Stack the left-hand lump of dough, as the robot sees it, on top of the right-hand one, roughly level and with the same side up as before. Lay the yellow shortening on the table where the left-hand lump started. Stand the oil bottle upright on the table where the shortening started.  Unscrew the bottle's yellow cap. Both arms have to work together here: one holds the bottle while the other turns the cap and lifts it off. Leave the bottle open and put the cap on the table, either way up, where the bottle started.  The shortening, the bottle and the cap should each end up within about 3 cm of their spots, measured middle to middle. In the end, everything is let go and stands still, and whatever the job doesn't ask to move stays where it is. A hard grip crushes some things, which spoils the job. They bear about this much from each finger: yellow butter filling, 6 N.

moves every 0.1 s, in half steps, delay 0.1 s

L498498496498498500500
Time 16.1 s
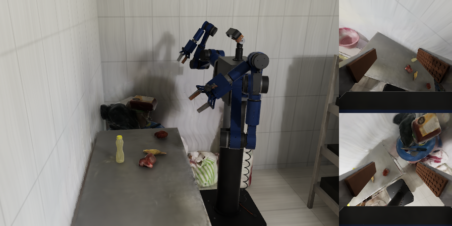C520 R523606826444583493543536583076 L530605568421562493461459583076

L493488487494496499500
L487478474488492499500
L479470468480490498500
L471464469474490497500
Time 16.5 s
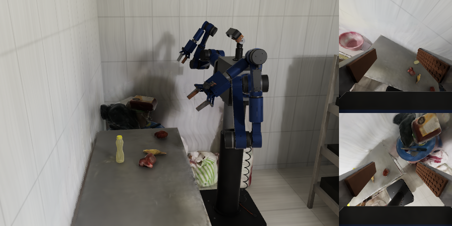C520 R523606826444583493543536583076 L527600563422561484457467584076

L460462480472494495500
L446468498471500493500
L436482517471504491500
L427502539473508489500
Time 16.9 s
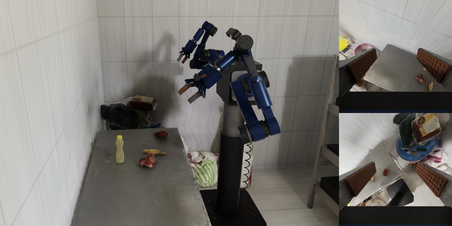C520 R523606826444583493543536583076 L515593562425559470455487588076

L426522556477514486500
L430542567482518484500
L440556572488518485500
L455562568494516485500
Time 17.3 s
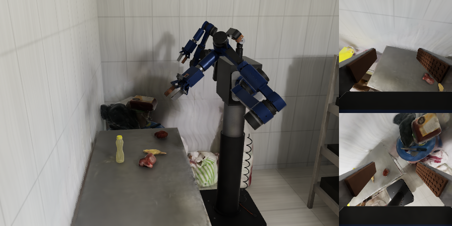C520 R523606826444583493543536583076 L499600575427562471465503594076

L470552553495512489500
L487534531497506494500
L497514512
L500502504
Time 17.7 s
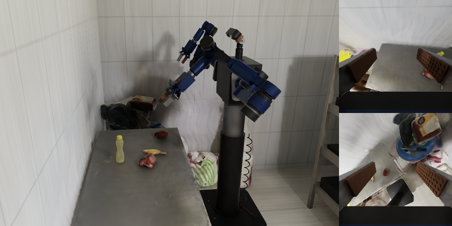C520 R523606826444583493543536583076 L495608582429566473471507595076

hold
hold
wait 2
L498500504500502500500
L485504508500504496500
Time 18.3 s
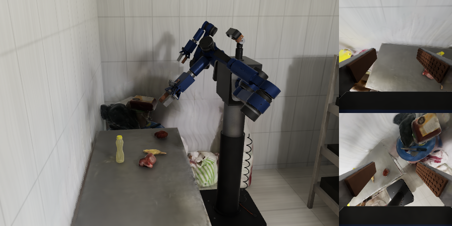C520 R523606826444583493543536583076 L495608583429565474471507595076

L470508515499506492500
L455514525495510489500
L442524536495514487500
L433538547496518485500
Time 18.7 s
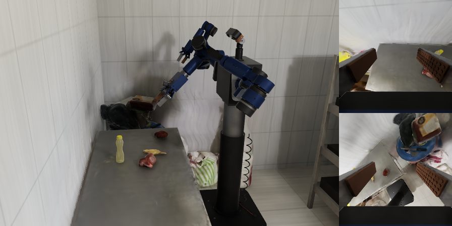C520 R523606826444583493543536583076 L485610588432570478479511597076

L424552556496518483500
L418570568496520481500
L417586580496522479500
L420608590498522480500
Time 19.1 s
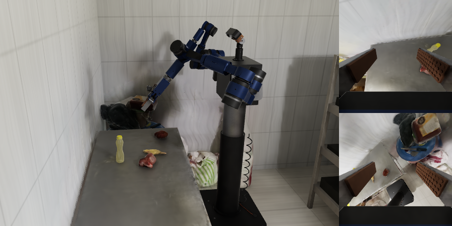C520 R523606826444583493543536583076 L467624602439578485496515599076

L427628601500522480500
L440644606500522478500
L456656612502520478500
L472664614504520480500
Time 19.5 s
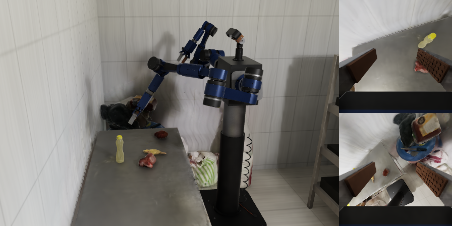C520 R523606826444583493543536583076 L452654625450586496514513598076

L488666613506520483500
L503664607506516483500
L517654600506514485500
L528638594505514487500
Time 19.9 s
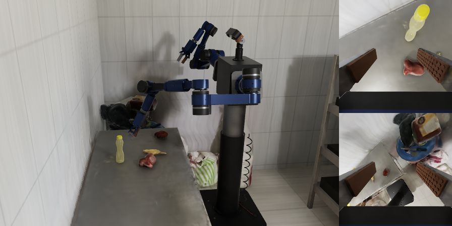C520 R523606826444583493543536583076 L451689648460592506528506596076

L532618580505510488500
L529596563505508490500
L525568547503506494500
L517538528502502496500
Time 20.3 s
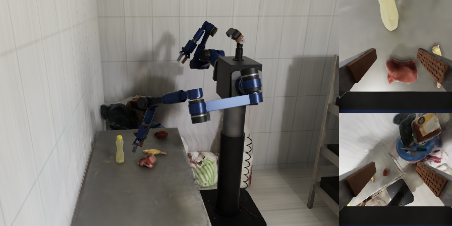C520 R523606826444583493543536583076 L457709662467594511535501594076

L509514511
hold
hold
hold
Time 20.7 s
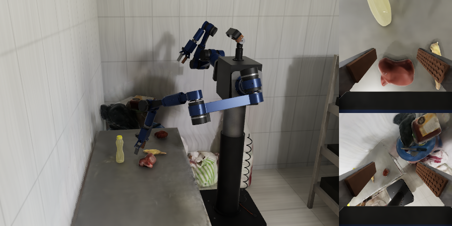C520 R523606826444583493543536583076 L458711664468594512535500594076

hold
L500512498500500500467
L500524496500500500467
L504526496500500500477
L504526498
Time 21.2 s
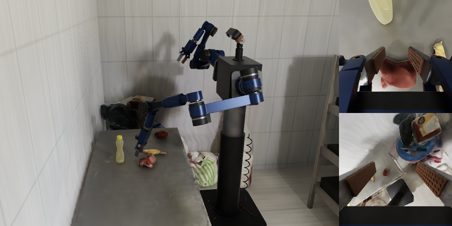C520 R523606826444583493543536583076 L458715663468594512535500594040

L500528500
L500528500
L502528500
L502520500
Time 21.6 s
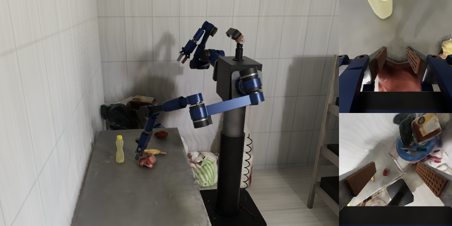C520 R523606826444583493543536583076 L458721662468594512535500594041

L504512500
L506510499
L513506491500492500500
L520500484500482500500
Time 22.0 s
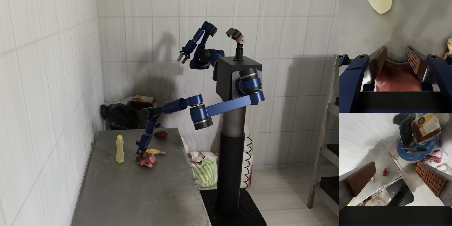C520 R523606826444583493543536583076 L459723662467594511533500595041

L511500489500490500500
L507500493500490500500
L509500491500482500500
L511500491500482500500
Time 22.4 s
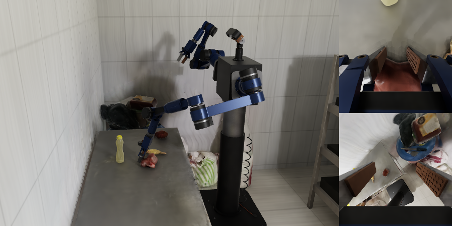C520 R523606826444583493543536583076 L461723660466594507521500598041

L511500489500482500500
L511500489500482500500
L511500491500482500500
L511498491500480500500
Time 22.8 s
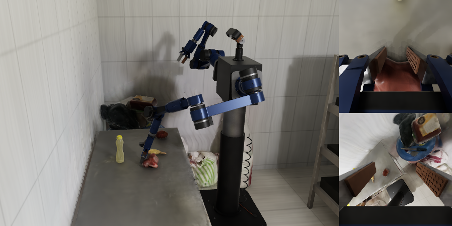C520 R523606826444583493543536583076 L464723657465594502507500600041

L511498491500480500500
L513500493500482500500
L513500493500482500500
L515500496500482500500
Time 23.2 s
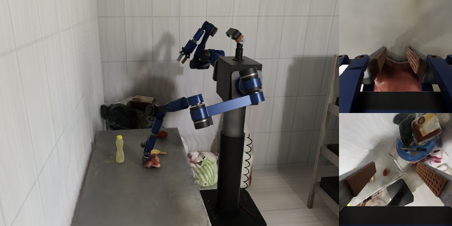C520 R523606826444583493543536583076 L467723654466594496489500599041

L515500496500482500500
L513500495500480500500
L513500495500480500500
L508494499500490500500
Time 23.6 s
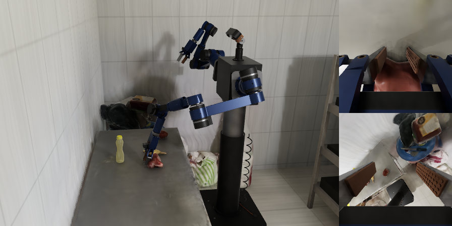C520 R523606826444583493543536583076 L469723653466594491475500597041

L502488500
L500468500
L500450500
L498428500500500500535
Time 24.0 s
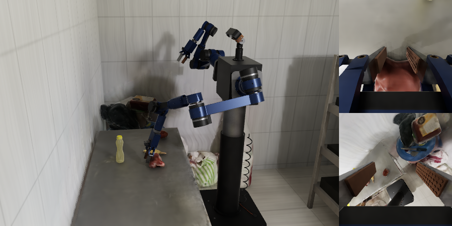C520 R523606826444583493543536583076 L470717654467594491475500597041

L498412500500500500535
L496446500500500502523
L496486500500500502506
hold
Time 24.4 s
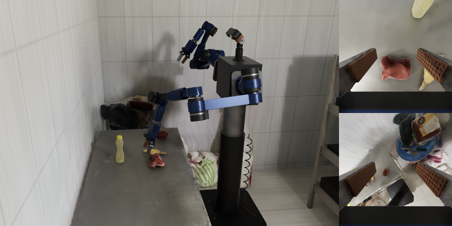C520 R523606826444583493543536583076 L470705654467594491475500597075

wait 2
L502502500502496498500
L510508497507488491500
L519514494514476483500
L523518494520464480500
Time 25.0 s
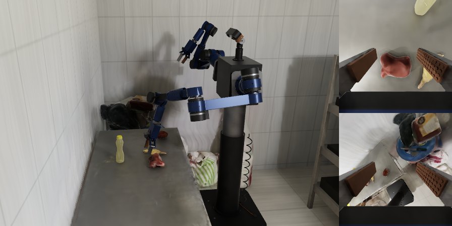C520 R523606826444583493543536583076 L473707654474596494466497594075

L524516499525456476500
L520512502527452475500
L512504505529450475500
L505496511529450475500
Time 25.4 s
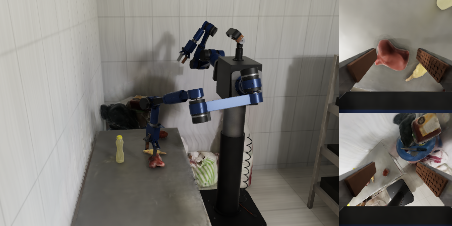C520 R523606826444583493543536583076 L477709655493599508434489574075

L495490512526452479500
L489486511522460482500
L487488507517470488500
L489492505511482493500
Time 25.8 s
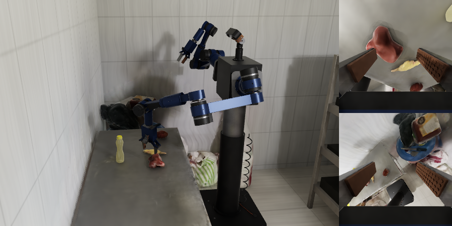C520 R523606826444583493543536583076 L476707657501597524414488549075

L496496502504494496500
L500500500
hold
hold
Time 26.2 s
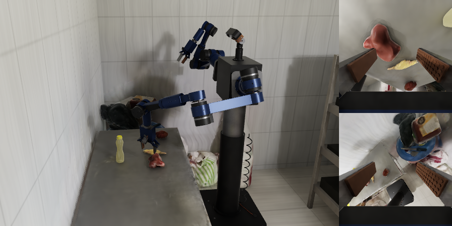C520 R523606826444583493543536583076 L475707657501597526412489546075

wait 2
L504502504504494498500
L515506514513482491500
L528508521524470480500
L530508523531456473500
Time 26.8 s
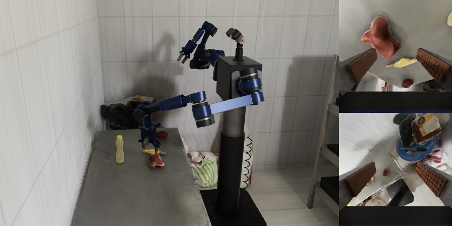C520 R523606826444583493543536583076 L478707661504593537406491533075

L522504516533446469500
L513500507536442468500
L500498496531442469500
L492500485525448473500
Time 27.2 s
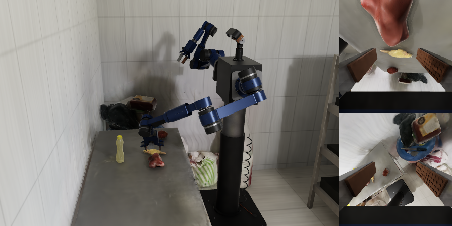C520 R523606826444583493543536583076 L481707663503579562401511490075

L488500483520458478500
L492502485512474485500
L497502492503490494500
hold
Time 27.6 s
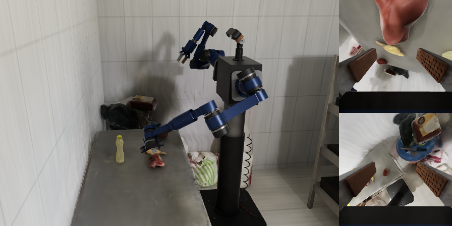C520 R523606826444583493543536583076 L479707661498572569407524472075

hold
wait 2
L502510500
L506522503
L506528503
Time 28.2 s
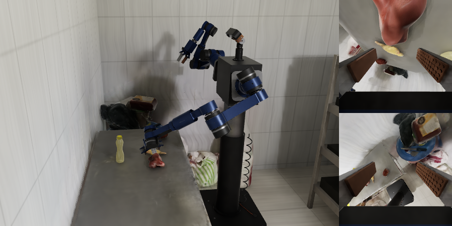C520 R523606826444583493543536583076 L479709661497572569407524471075

L506526503
L508526503
L508526503
L508526503
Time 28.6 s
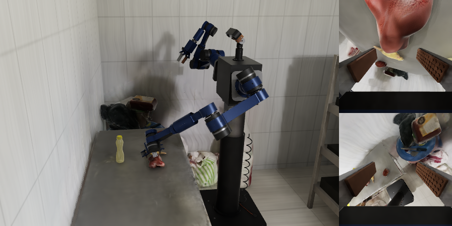C520 R523606826444583493543536583076 L481716661497572569407524471075

L506526503
L506528501
L506518501
L504510502
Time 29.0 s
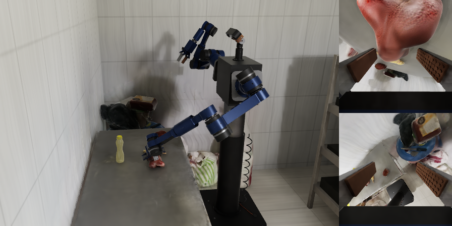C520 R523606826444583493543536583076 L482720662498572569407524471075

L502510500
L502506500500502500460
L500502500500502500460
L498500500500500502460
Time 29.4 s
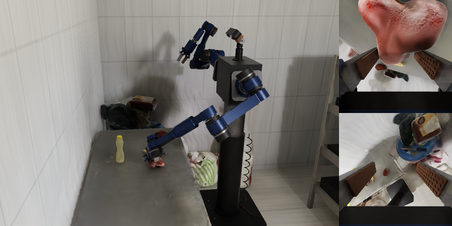C520 R523606826444583493543536583076 L482721662498572569407525472069

L496502500500500502460
L500500500500502500460
L498492498
L496484498
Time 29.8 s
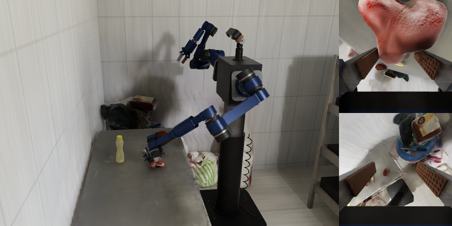C520 R523606826444583493543536583076 L482721662498572569407525472069

L490464497
L484444496
L483424494
L485410494
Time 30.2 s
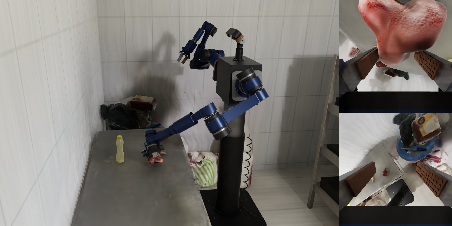C520 R523606826444583493543536583076 L480709661499572569407525472069

L488410495
L494418497
L498454500
L498490498
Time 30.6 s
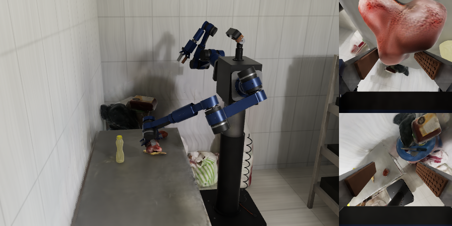C520 R523606826444583493543536583076 L478693661498572569407524472069

hold
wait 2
L495496510502498502490
L484488535508496505490
L473476567513496507490
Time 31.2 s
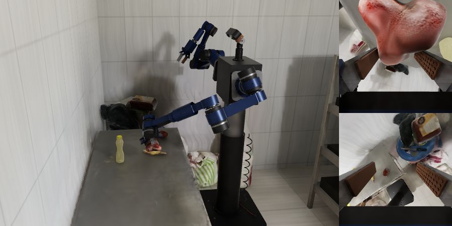C520 R523606826444583493543536583076 L476692665495570572407523471069

L462466596517494510490
L455456620521490512490
L451448636525486513490
L452446644525482511490
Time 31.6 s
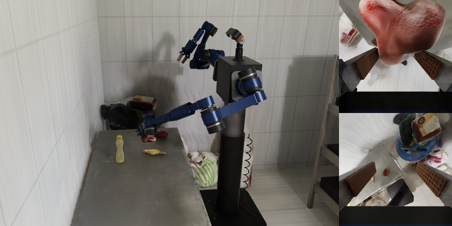C520 R523606826444583493543536583076 L466683688483557580408519467069

L456446646523480509490
L462452645519478506490
L471464638516474502490
L486480627512474497490
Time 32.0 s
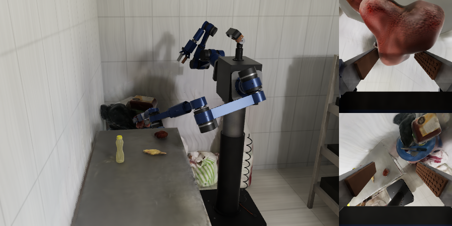C520 R523606826444583493543536583076 L456673718464544582415521452069

L504500615507476493490
L521520605499478488490
L538534593494480485490
L562548581490482483490
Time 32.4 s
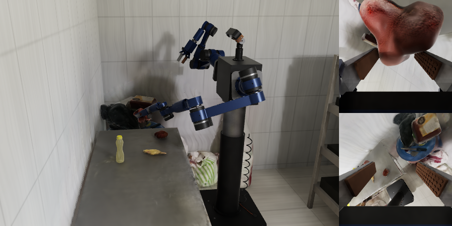C520 R523606826444583493543536583076 L458677740453547574427526437069

L575558566484486482490
L587562556482490480490
L592558544482494482490
L589552534482498484490
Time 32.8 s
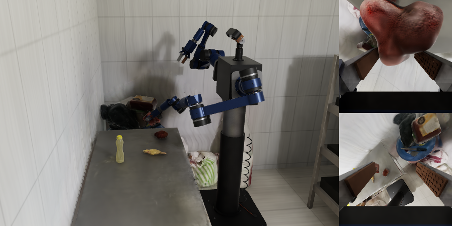C520 R523606826444583493543536583076 L475690751454563562437526426069

L578544522485498486490
L561530515489500491490
L535518508492502495490
L512506503
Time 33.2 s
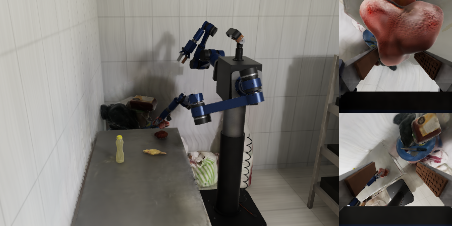C520 R523606826444583493543536583076 L488697754459572556440524424069

hold
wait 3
L502512500
L502524500
L502528498
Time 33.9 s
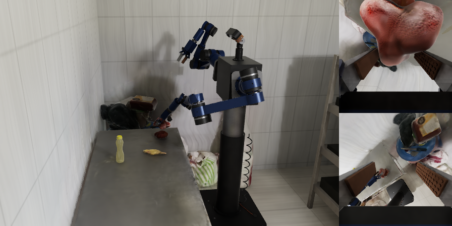C520 R523606826444583493543536583076 L487700754458572555440523424069

L504528498500502500490
L504524500
L502524500
L502526500
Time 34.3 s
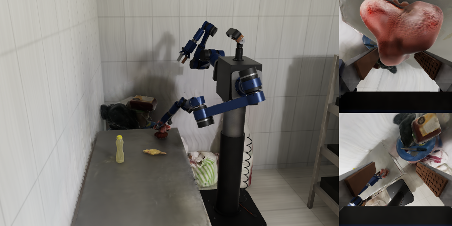C520 R523606826444583493543536583076 L488705753459572556439523424069

L502518500
L502510500
L500504500500500500514
L500500500500500500508
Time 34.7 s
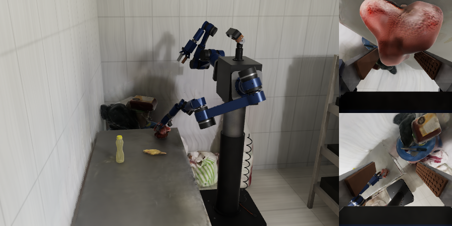C520 R523606826444583493543536583076 L488708753459572555439523424071

L500500500500500500507
hold
hold
hold
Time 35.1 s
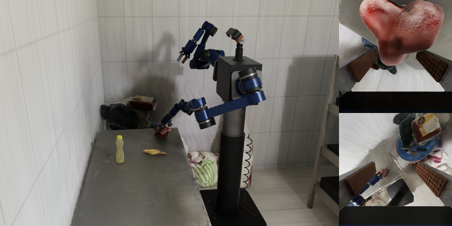C520 R523606826444583493543536583076 L488708753459572555439523424074

hold
L498492498
L498482496
L495460493
L489442489
L484416484
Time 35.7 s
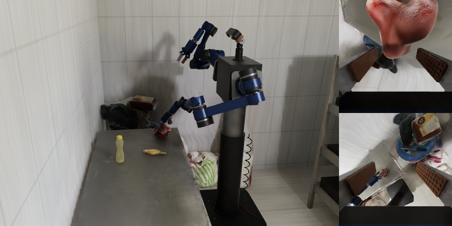C520 R523606826444583493543536583076 L487697752460572556439524425074

L480398480
L483438488
L492482497
hold
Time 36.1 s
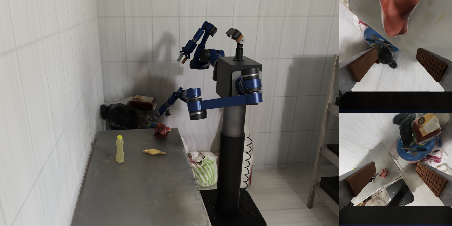C520 R523606826444583493543536583076 L485687750459572556439524425074

hold
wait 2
L485516474494492495500
L456554407482474484500
L440588331467456472500
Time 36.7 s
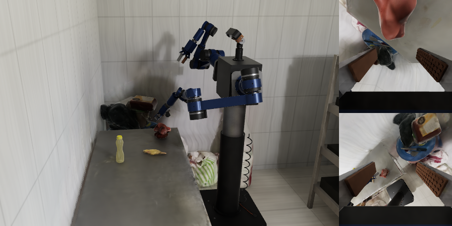C520 R523606826444583493543536583076 L481693741459578547447522418074

L457600284458446463500
L495586284458450457500
L525560324466460460500
L525530394478474476500
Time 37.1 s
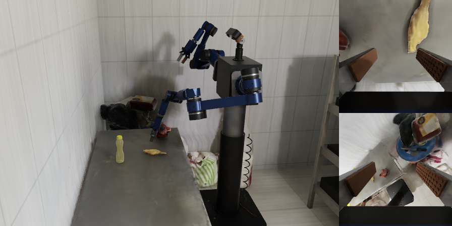C520 R523606826444583493543536583076 L478711695476597506486503401074

L510508465493492491500
L501500494
hold
hold
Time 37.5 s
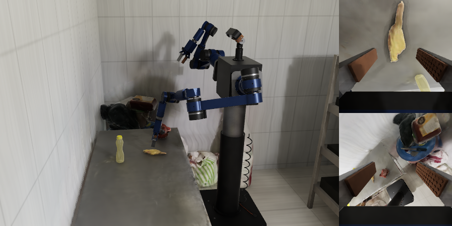C520 R523606826444583493543536583076 L480713691480598502489500401074

hold
L500512500500500500495
L500524500500500500495
L500528498500500500495
L500528500500498500495
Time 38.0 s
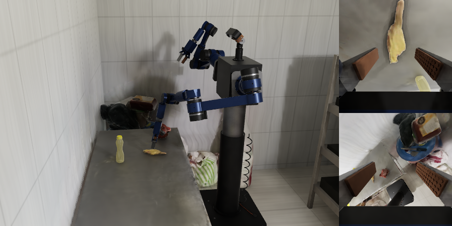C520 R523606826444583493543536583076 L479716690479598502490500401070

L500528500500498500495
L502528500500500500495
L502528500500500500495
L502524500500500500495
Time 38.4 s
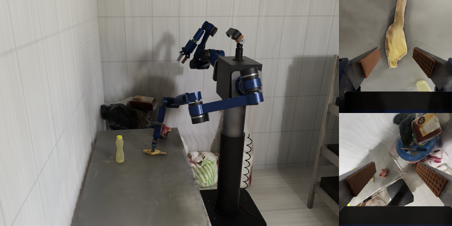C520 R523606826444583493543536583076 L479722690479598502491500400063

L502516500500500500495
L500512500500500500495
L500506500500500500495
L502500500500500500495
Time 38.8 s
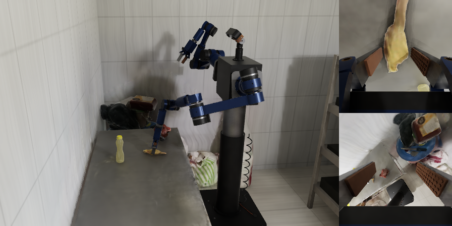C520 R523606826444583493543536583076 L479725690479598502491500400055

L500500500500500500495
L500500500500500500495
L500500500500500500495
L500500500500500500495
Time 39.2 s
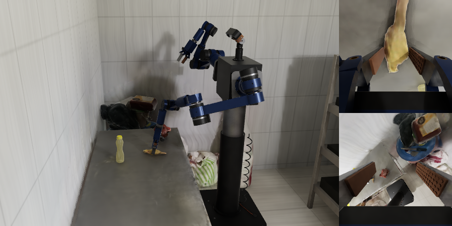C520 R523606826444583493543536583076 L480725690479598502490500400049

L500500500500500500495
L500500500500500500495
L500500502500500500495
hold
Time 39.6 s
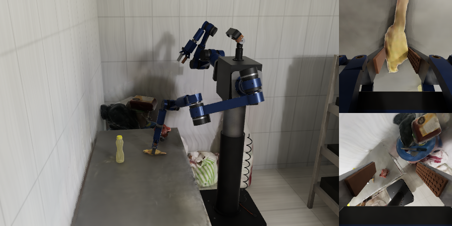C520 R523606826444583493543536583076 L479725690479598502490500400041

hold
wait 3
L500494500
L500488498
L500464500
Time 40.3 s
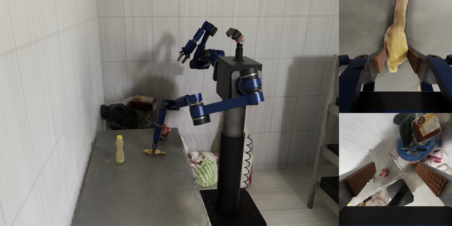C520 R523606826444583493543536583076 L480723691479598502490500401041

L498442500
L496422500
L496408500
L496444500
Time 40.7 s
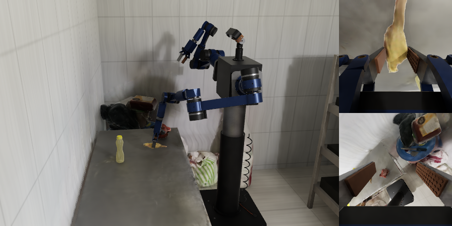C520 R523606826444583493543536583076 L480708691480598502490500401041

L496486500
hold
hold
L482512464
L453538378500502500500
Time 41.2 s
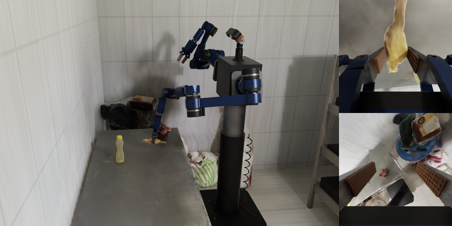C520 R523606826444583493543536583076 L477708684479598503489500401041

L442556313500504500500
L461546337
L486520422
L498504484
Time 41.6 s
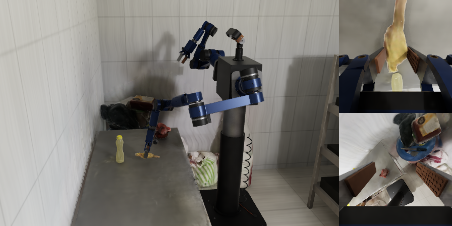C520 R523606826444583493543536583076 L470716658479598502489500401041

hold
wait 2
L500512500
L500524500
L502528500
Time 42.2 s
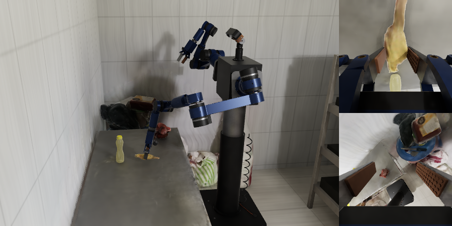C520 R523606826444583493543536583076 L470718659479598502488500401041

L502522502
L502520500
L500524500
L500518500
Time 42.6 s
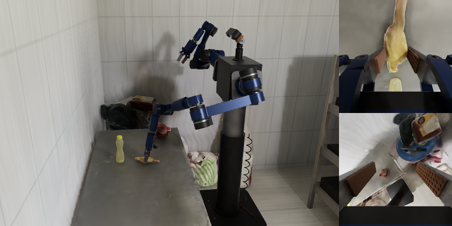C520 R523606826444583493543536583076 L470723659479598502488500401041

L502510500
L500504500500500500516
L500502500500500500516
L500500500500500500511
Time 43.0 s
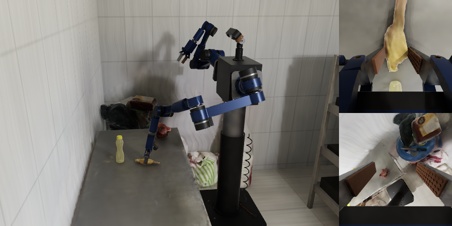C520 R523606826444583493543536583076 L470724659479598502488500401054

hold
hold
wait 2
L500492500
L500484500
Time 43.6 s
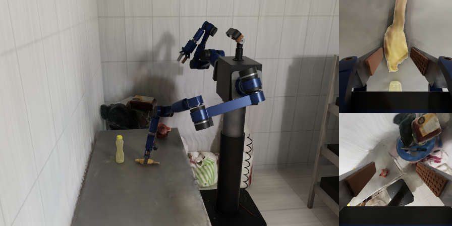C520 R523606826444583493543536583076 L470724659479598503488500401056

L500464502500500500520
L498446500500500500520
L496428500500500500513
L498418500
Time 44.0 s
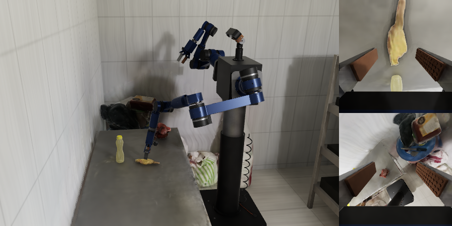C520 R523606826444583493543536583076 L471713659480598502487500401075

L496452500
L496488500
hold
hold
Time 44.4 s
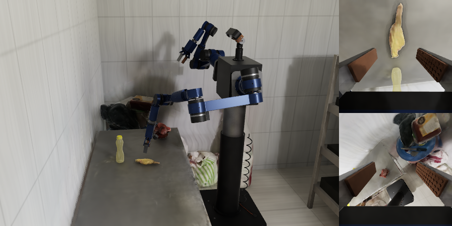C520 R523606826444583493543536583076 L470707660479598503487500401075

L486494500502502504500
L449478507508508515500
L408456512513518528500
L382432510514524538500
L376412509515528544500
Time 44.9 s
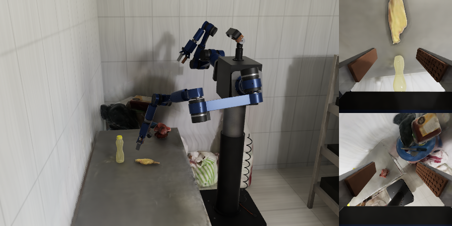C520 R523606826444583493543536583076 L449695663458589518471505404075

L387402508513530546500
L407404504508528541500
L434420501505522533500
L464450500504512521500
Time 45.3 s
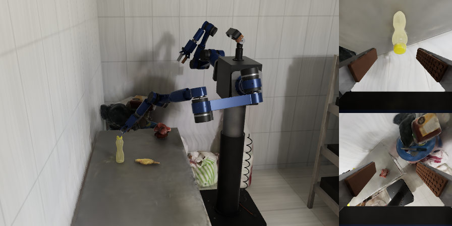C520 R523606826444583493543536583076 L431677664441574532453501412075

L488482499501504506500
hold
hold
hold
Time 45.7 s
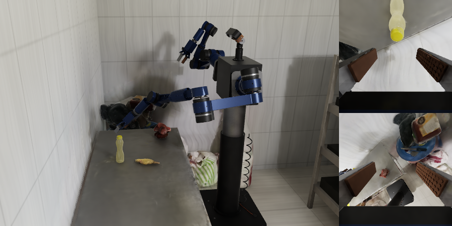C520 R523606826444583493543536583076 L430675664439572534452500413075

hold
L500512500500500500484
L498524498500500500484
L498528498500500500489
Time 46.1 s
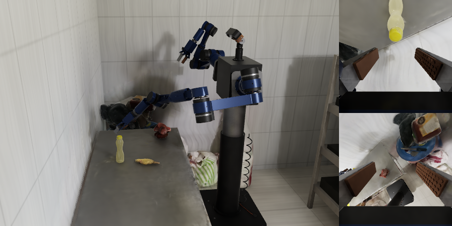C520 R523606826444583493543536583076 L429677664439572533452500412058

L500518500
L502520500500500500488
L500526500500500500487
L500528500500500500491
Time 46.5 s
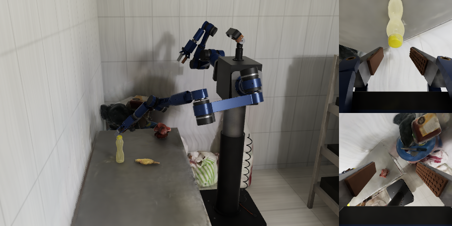C520 R523606826444583493543536583076 L429683664439572533452500413044

L500518500
L502510500
L500508500
L500504500500500498460
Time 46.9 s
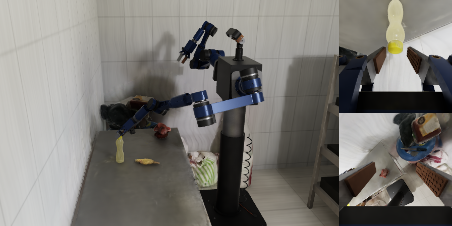C520 R523606826444583493543536583076 L429685664439572533452500412043

L500500500500500500460
L500500500500500500470
L502502500500500500470
L500500500500500500470
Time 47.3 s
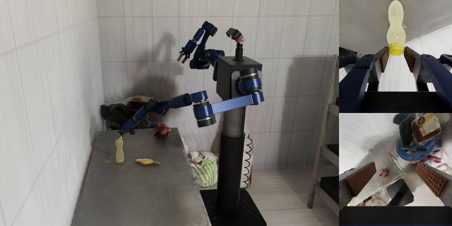C520 R523606826444583493543536583076 L429685664439572533452500412032

L500492500
L500486500
L500464500
L500442500
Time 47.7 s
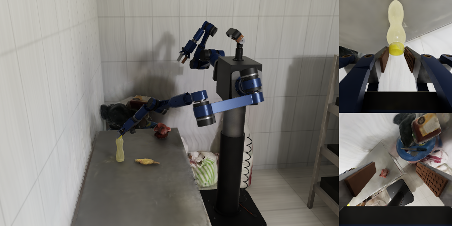C520 R523606826444583493543536583076 L430682664440572534451500413032

L498420500
L498408498
L496444500
L496486500
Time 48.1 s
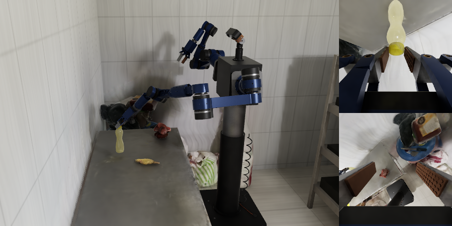C520 R523606826444583493543536583076 L429666664439572534451500413032

hold
hold
L521508512498506500490
L571528548496524500490
L632548583498542498490
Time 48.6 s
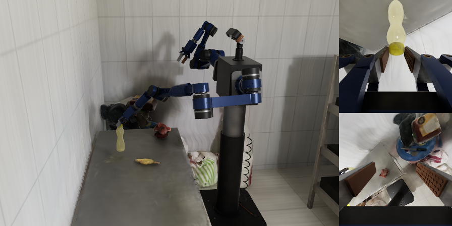C520 R523606826444583493543536583076 L437669669442573538444499417032

L677552597500552498490
L695542593500554500490
L675526573502544500490
L612512542504528498490
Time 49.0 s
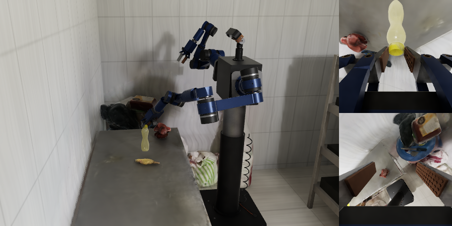C520 R523606826444583493543536583076 L476677689461572557417499444032

L541504514502510498490
L506500501
hold
hold
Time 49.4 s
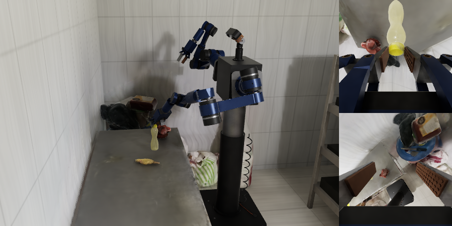C520 R523606826444583493543536583076 L481678691464572560414500448032

hold
R500500498498502498500
R501498492494504495500
R500498484491508491500
R501498476488512485500
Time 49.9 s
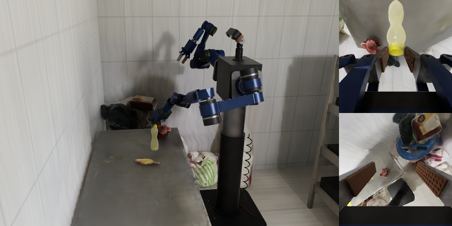C520 R523606824446584492547538580076 L481678691464572560414500448032

R501498468484518478500
R499498458481522474500
R495500449479526470500
R492504441480530466500
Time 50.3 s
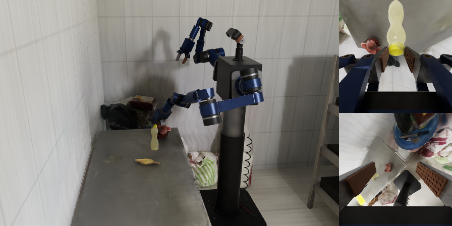C520 R522605813464592485569538562076 L481678691464572560414500448032

R489510432478534461500
R486516426478538459500
R480524419479542455500
R475532415481546454500
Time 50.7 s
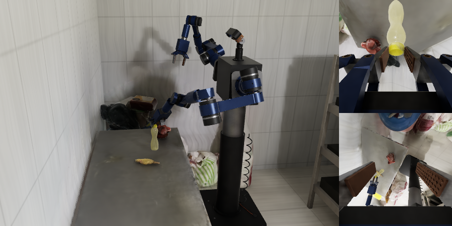C520 R519607798484596476591524535076 L481678691464572560414500448032

R473538413483546454500
R471546414485546454500
R469554418489548455500
R470558424491546457500
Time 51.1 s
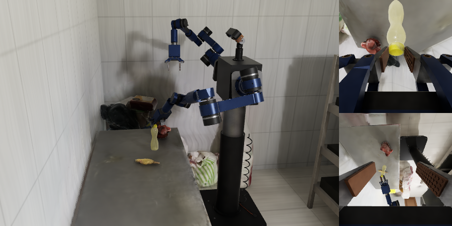C520 R512616779506593465600493497076 L481678691464572560414500448032

R473558435492540461500
R476556445493536467500
R483552456497530472500
R487540468498522480500
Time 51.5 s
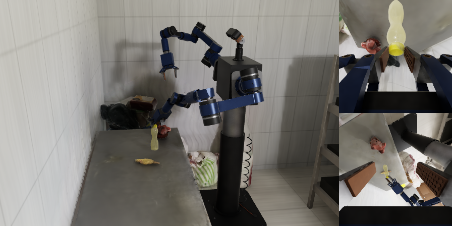C520 R506627766518588456590468471076 L481678691464572560414500448032

R492524483499512488500
R497510494501504494500
hold
hold
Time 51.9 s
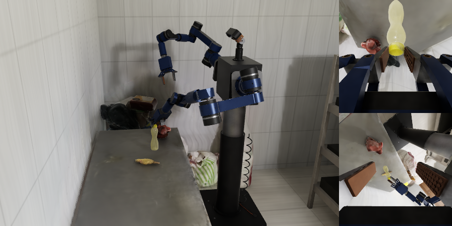C520 R505630764520587455587463467076 L481678691464572560414500448032

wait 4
R498500498500502500500
R495504489499508494500
R490510477498516486500
R484514466498524480500
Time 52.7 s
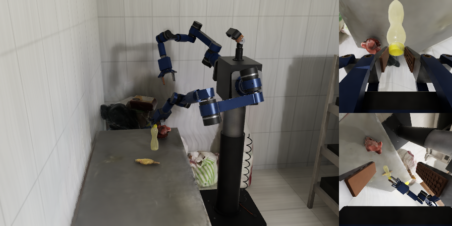C520 R504631761521585453582458461076 L481678691464572560414500448032

R481520456499528476500
R475528447499534470500
R470534440500540464500
R467544432500544458500
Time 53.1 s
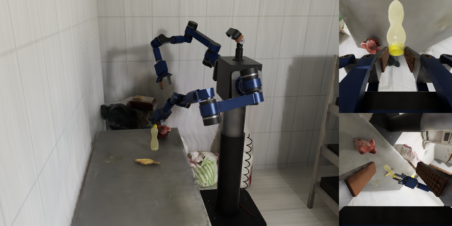C520 R498636750527579445557441442076 L481678691464572560414500448032

R465554428501548454500
R464564426503550452500
R464572424504552448500
R466582424506554444500
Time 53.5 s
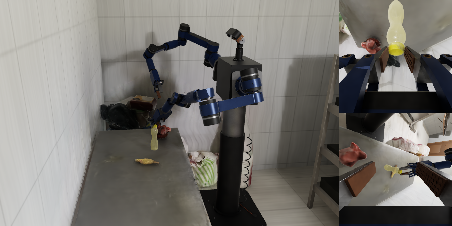C520 R489649733530569434505430429076 L481678691464572560414500448032

R468592426506554444500
R471598429506554444500
R475604435508554443500
R480608440508550445500
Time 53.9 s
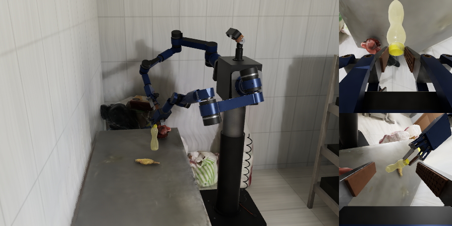C520 R481670718527559424446445437076 L481678691464572560414500448032

R486608446508548447500
R493606455510546449500
R498600462507542454500
R501590468506536460500
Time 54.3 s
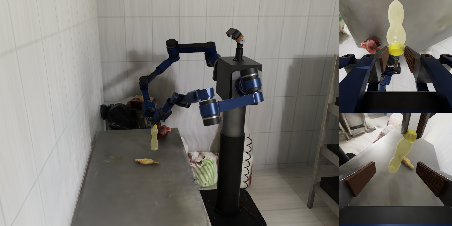C520 R478692708520554419411476462076 L481678691464572560414500448032

R505578476506530464500
R506564481505524472500
R505546487504518480500
R505526492501510488500
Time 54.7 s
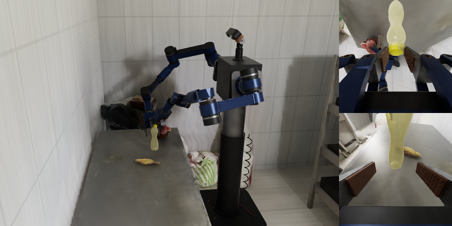C520 R478706704516553417402498480076 L481678691464572560414500448032

R502510498
hold
hold
hold
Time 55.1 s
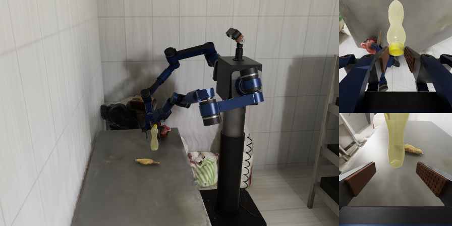C520 R479707704516553417402500481076 L481678691464572560414500448032

hold
R501506490 L500508500
R502514480 L500518500
R507516477 L500520500
R507516477 L500520500
R505516476 L500520500
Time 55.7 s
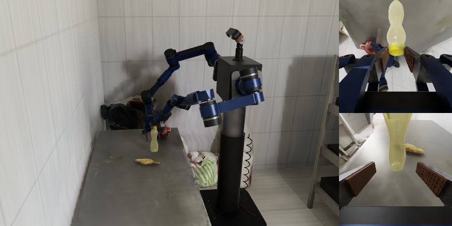C520 R479710699516553417402500481076 L481682691464572559415500448032

R504510482 L502514500
R504510484500500500488 L502508500
R504514480500500500488 L500506500
R507514475500500500491 L500504500
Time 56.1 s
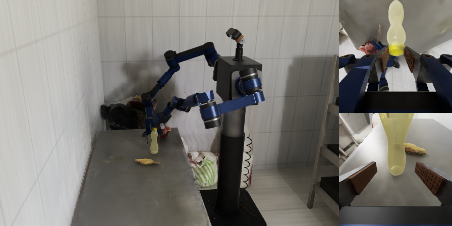C520 R480713695516553417402501482065 L481684691464572559415500448032

R507514475 L500504500
R507514477 L500506500
R506508485 L500504500
R503506490500500500494
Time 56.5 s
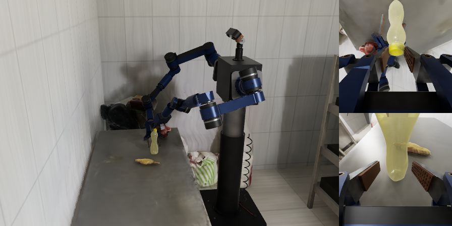C520 R481716691516553417402501482063 L481685691464572559415500448032

R501506492500500500494
R503504494500498500460
R502500498500500502460
R500500498500500502460
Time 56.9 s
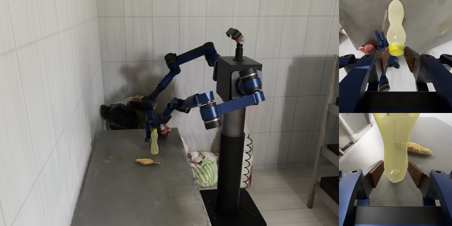C520 R481717690515553417402500482048 L481685691464572559415500448032

R500500500500500500460
R500500500500500500460
L500500500500484500490
L500500502500466500490
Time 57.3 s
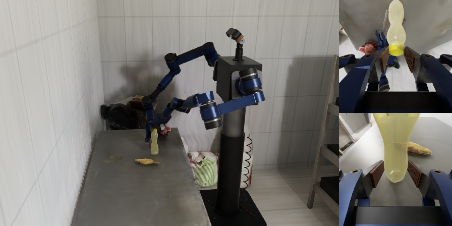C520 R480716690515553417402500482048 L480685690460572557418501442032

L504500504498466502490
L504500502498466502490
L504500504500464500490
L503500506502466500490
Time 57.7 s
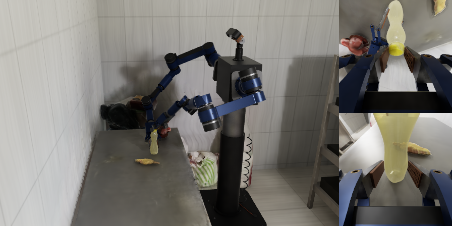C520 R480717690515554417402499482048 L480685690446572542438500421032

L503500506500466500490
L504500504500464500490
L505498507500466502490
L505500507500466500490
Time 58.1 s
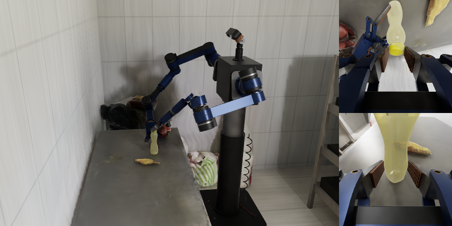C520 R480717690515554417402499482048 L480685690435572525463499407032

L503500506500464500490
L503498506500464500490
L503500506500464500490
L503500506500464500490
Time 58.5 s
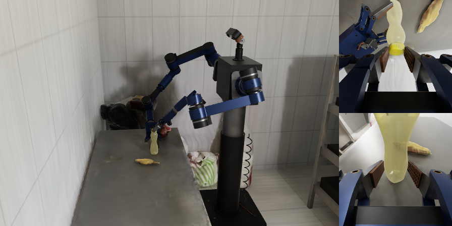C520 R480717690515554417402500482048 L480685689431572505492500400032

L503500506500464500490
L503498506500464500490
L503498506500466500490
L502498504500464500490
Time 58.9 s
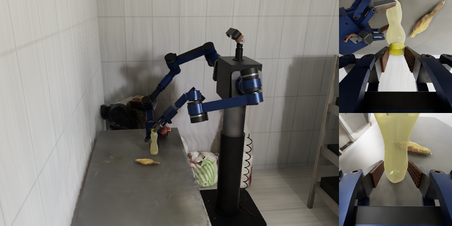C520 R480717690515554417402499482048 L480685689432572485521499402032

L501496506500464500490
L501494506500466500490
L502492504500464500490
L502490504500464500490
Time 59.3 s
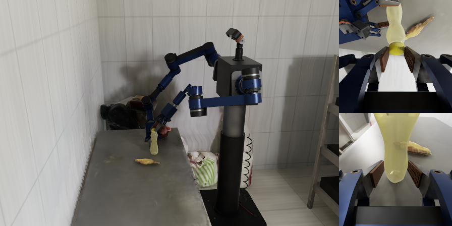C520 R480717690515554417402499482048 L480684689441572464551499414032

L503480506500482502490
L503472506
L500472500
L498484500
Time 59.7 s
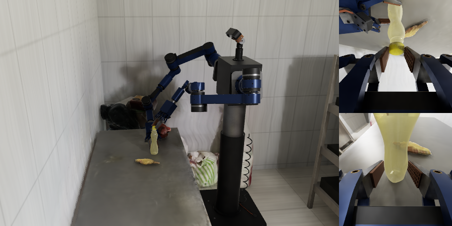C520 R480717690515554417402499482048 L481679690442572462555499416032

R500500500500500500528 L498496500
R500500500500500500528
R500500500500500500525
R500500500500500500508
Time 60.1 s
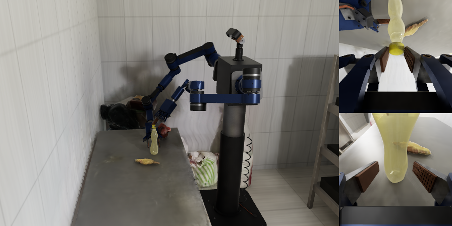C520 R480717690515554417402499482074 L481679690442572462555500416032

hold
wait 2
R497488510 L496492498498500504490
R496476520 L492482495495500510490
R490454539 L479468490491500513490
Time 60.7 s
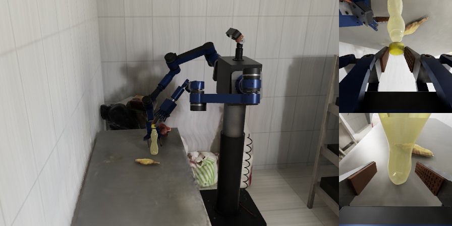C520 R482714691516553417402500481074 L480676689439569460555500417032

R486436553 L469454485488500515490
R481426564 L462444482490500517490
R481420566 L456438479490500517490
R486454539 L475466487493500509490
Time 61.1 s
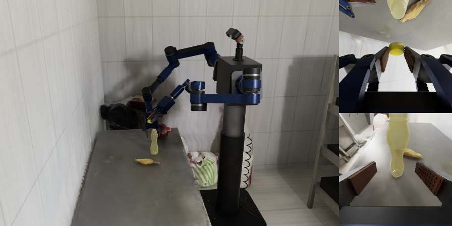C520 R479699704516553417402500481074 L472665686432557455555500417032

R493490511 L494494497
hold
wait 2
L494506499
L480522498502504496490
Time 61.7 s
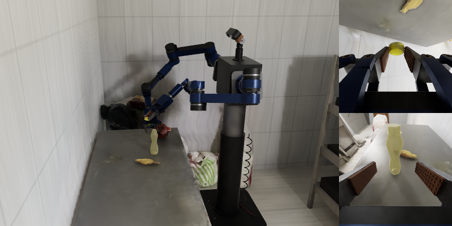C520 R477697706515553417402499482074 L470664684431556454556500417032

L460542496505508490490
L443560490507510489490
L431574487507514489490
L422584478505516488490
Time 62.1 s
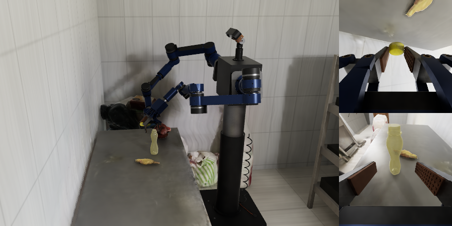C520 R477697706515553417402499482074 L459677685432563464547500412032

L419592467505518490490
L422594457505518490490
L427594450505518490490
L435590447503520494490
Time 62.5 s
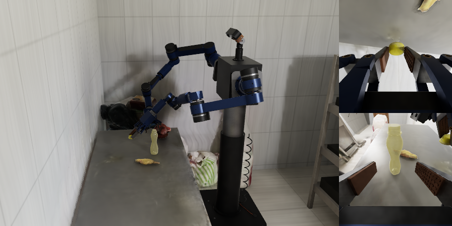C520 R477697706515553417402499482074 L440699676432570479530501405032

L446582444500520496490
L458574443498518496490
L467562448498514496490
L478546461500510498490
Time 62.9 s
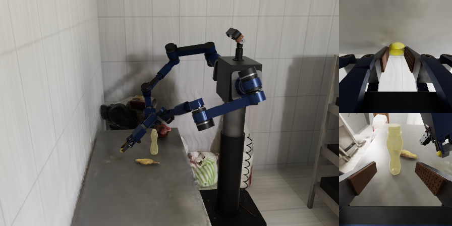C520 R477697706515553417402499482074 L431713667432572488518500402032

L489526475
L497510488
hold
hold
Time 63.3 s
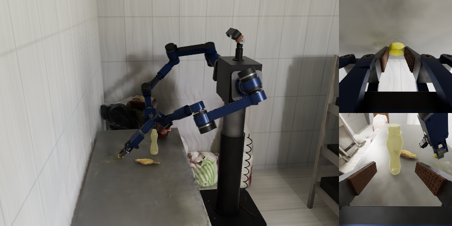C520 R477697706515553417402499482074 L430716664432572489516500401032

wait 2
L500512500
L500524500
L500524500
L502522502
L502524500
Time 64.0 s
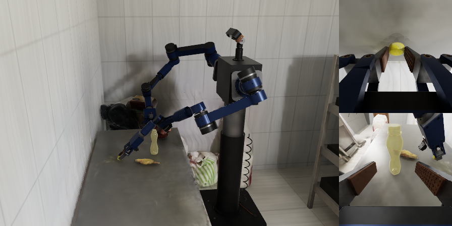C520 R477697706515553417402499482074 L429721663431572488517500401032

L502518502
L500510500
L500506500500502500520
L502502500498502500520
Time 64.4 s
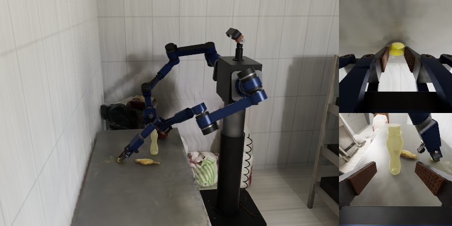C520 R477697706515553417402499482074 L429723663431572489516500401032

L500500500498500500517
hold
hold
hold
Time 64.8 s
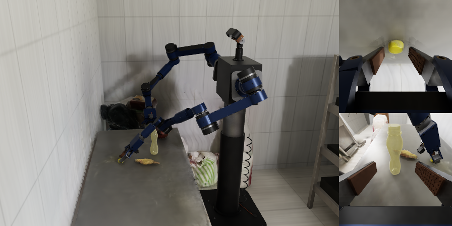C520 R477697706515553417402499482074 L430723664431572489515499401049

hold
L500492500
L500484500
L500456500502500500526
L500428498500500500526
L494404497500500500517
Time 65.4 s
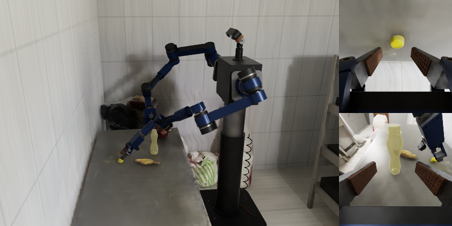C520 R477697706515553417402499482074 L430715664431572489516499401072

L496392500
L496436498
L494484499
L498500500
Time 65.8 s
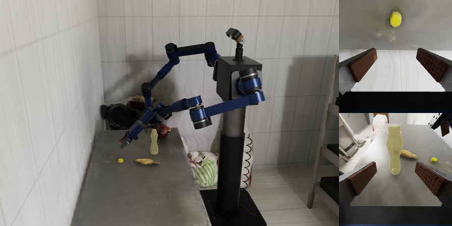C520 R477697706515553417402499482074 L429701663431572489516500401075

hold
hold
hold
hold
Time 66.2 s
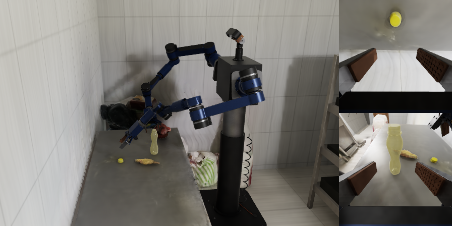C520 R477697706515553417402499482074 L429701663431572489516500401075

hold
hold
hold
hold
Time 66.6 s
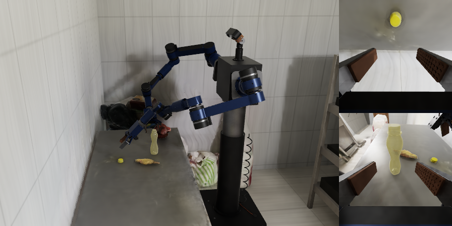C520 R477697706515553417402499482074 L429701663431572489516500401075

hold
hold
hold
hold
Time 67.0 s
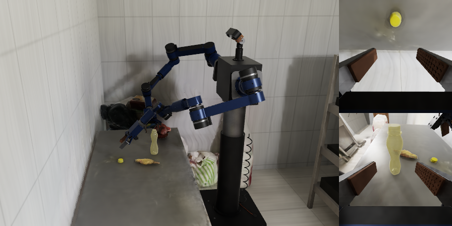C520 R477697706515553417402499482074 L429701663431572489516500401075

done
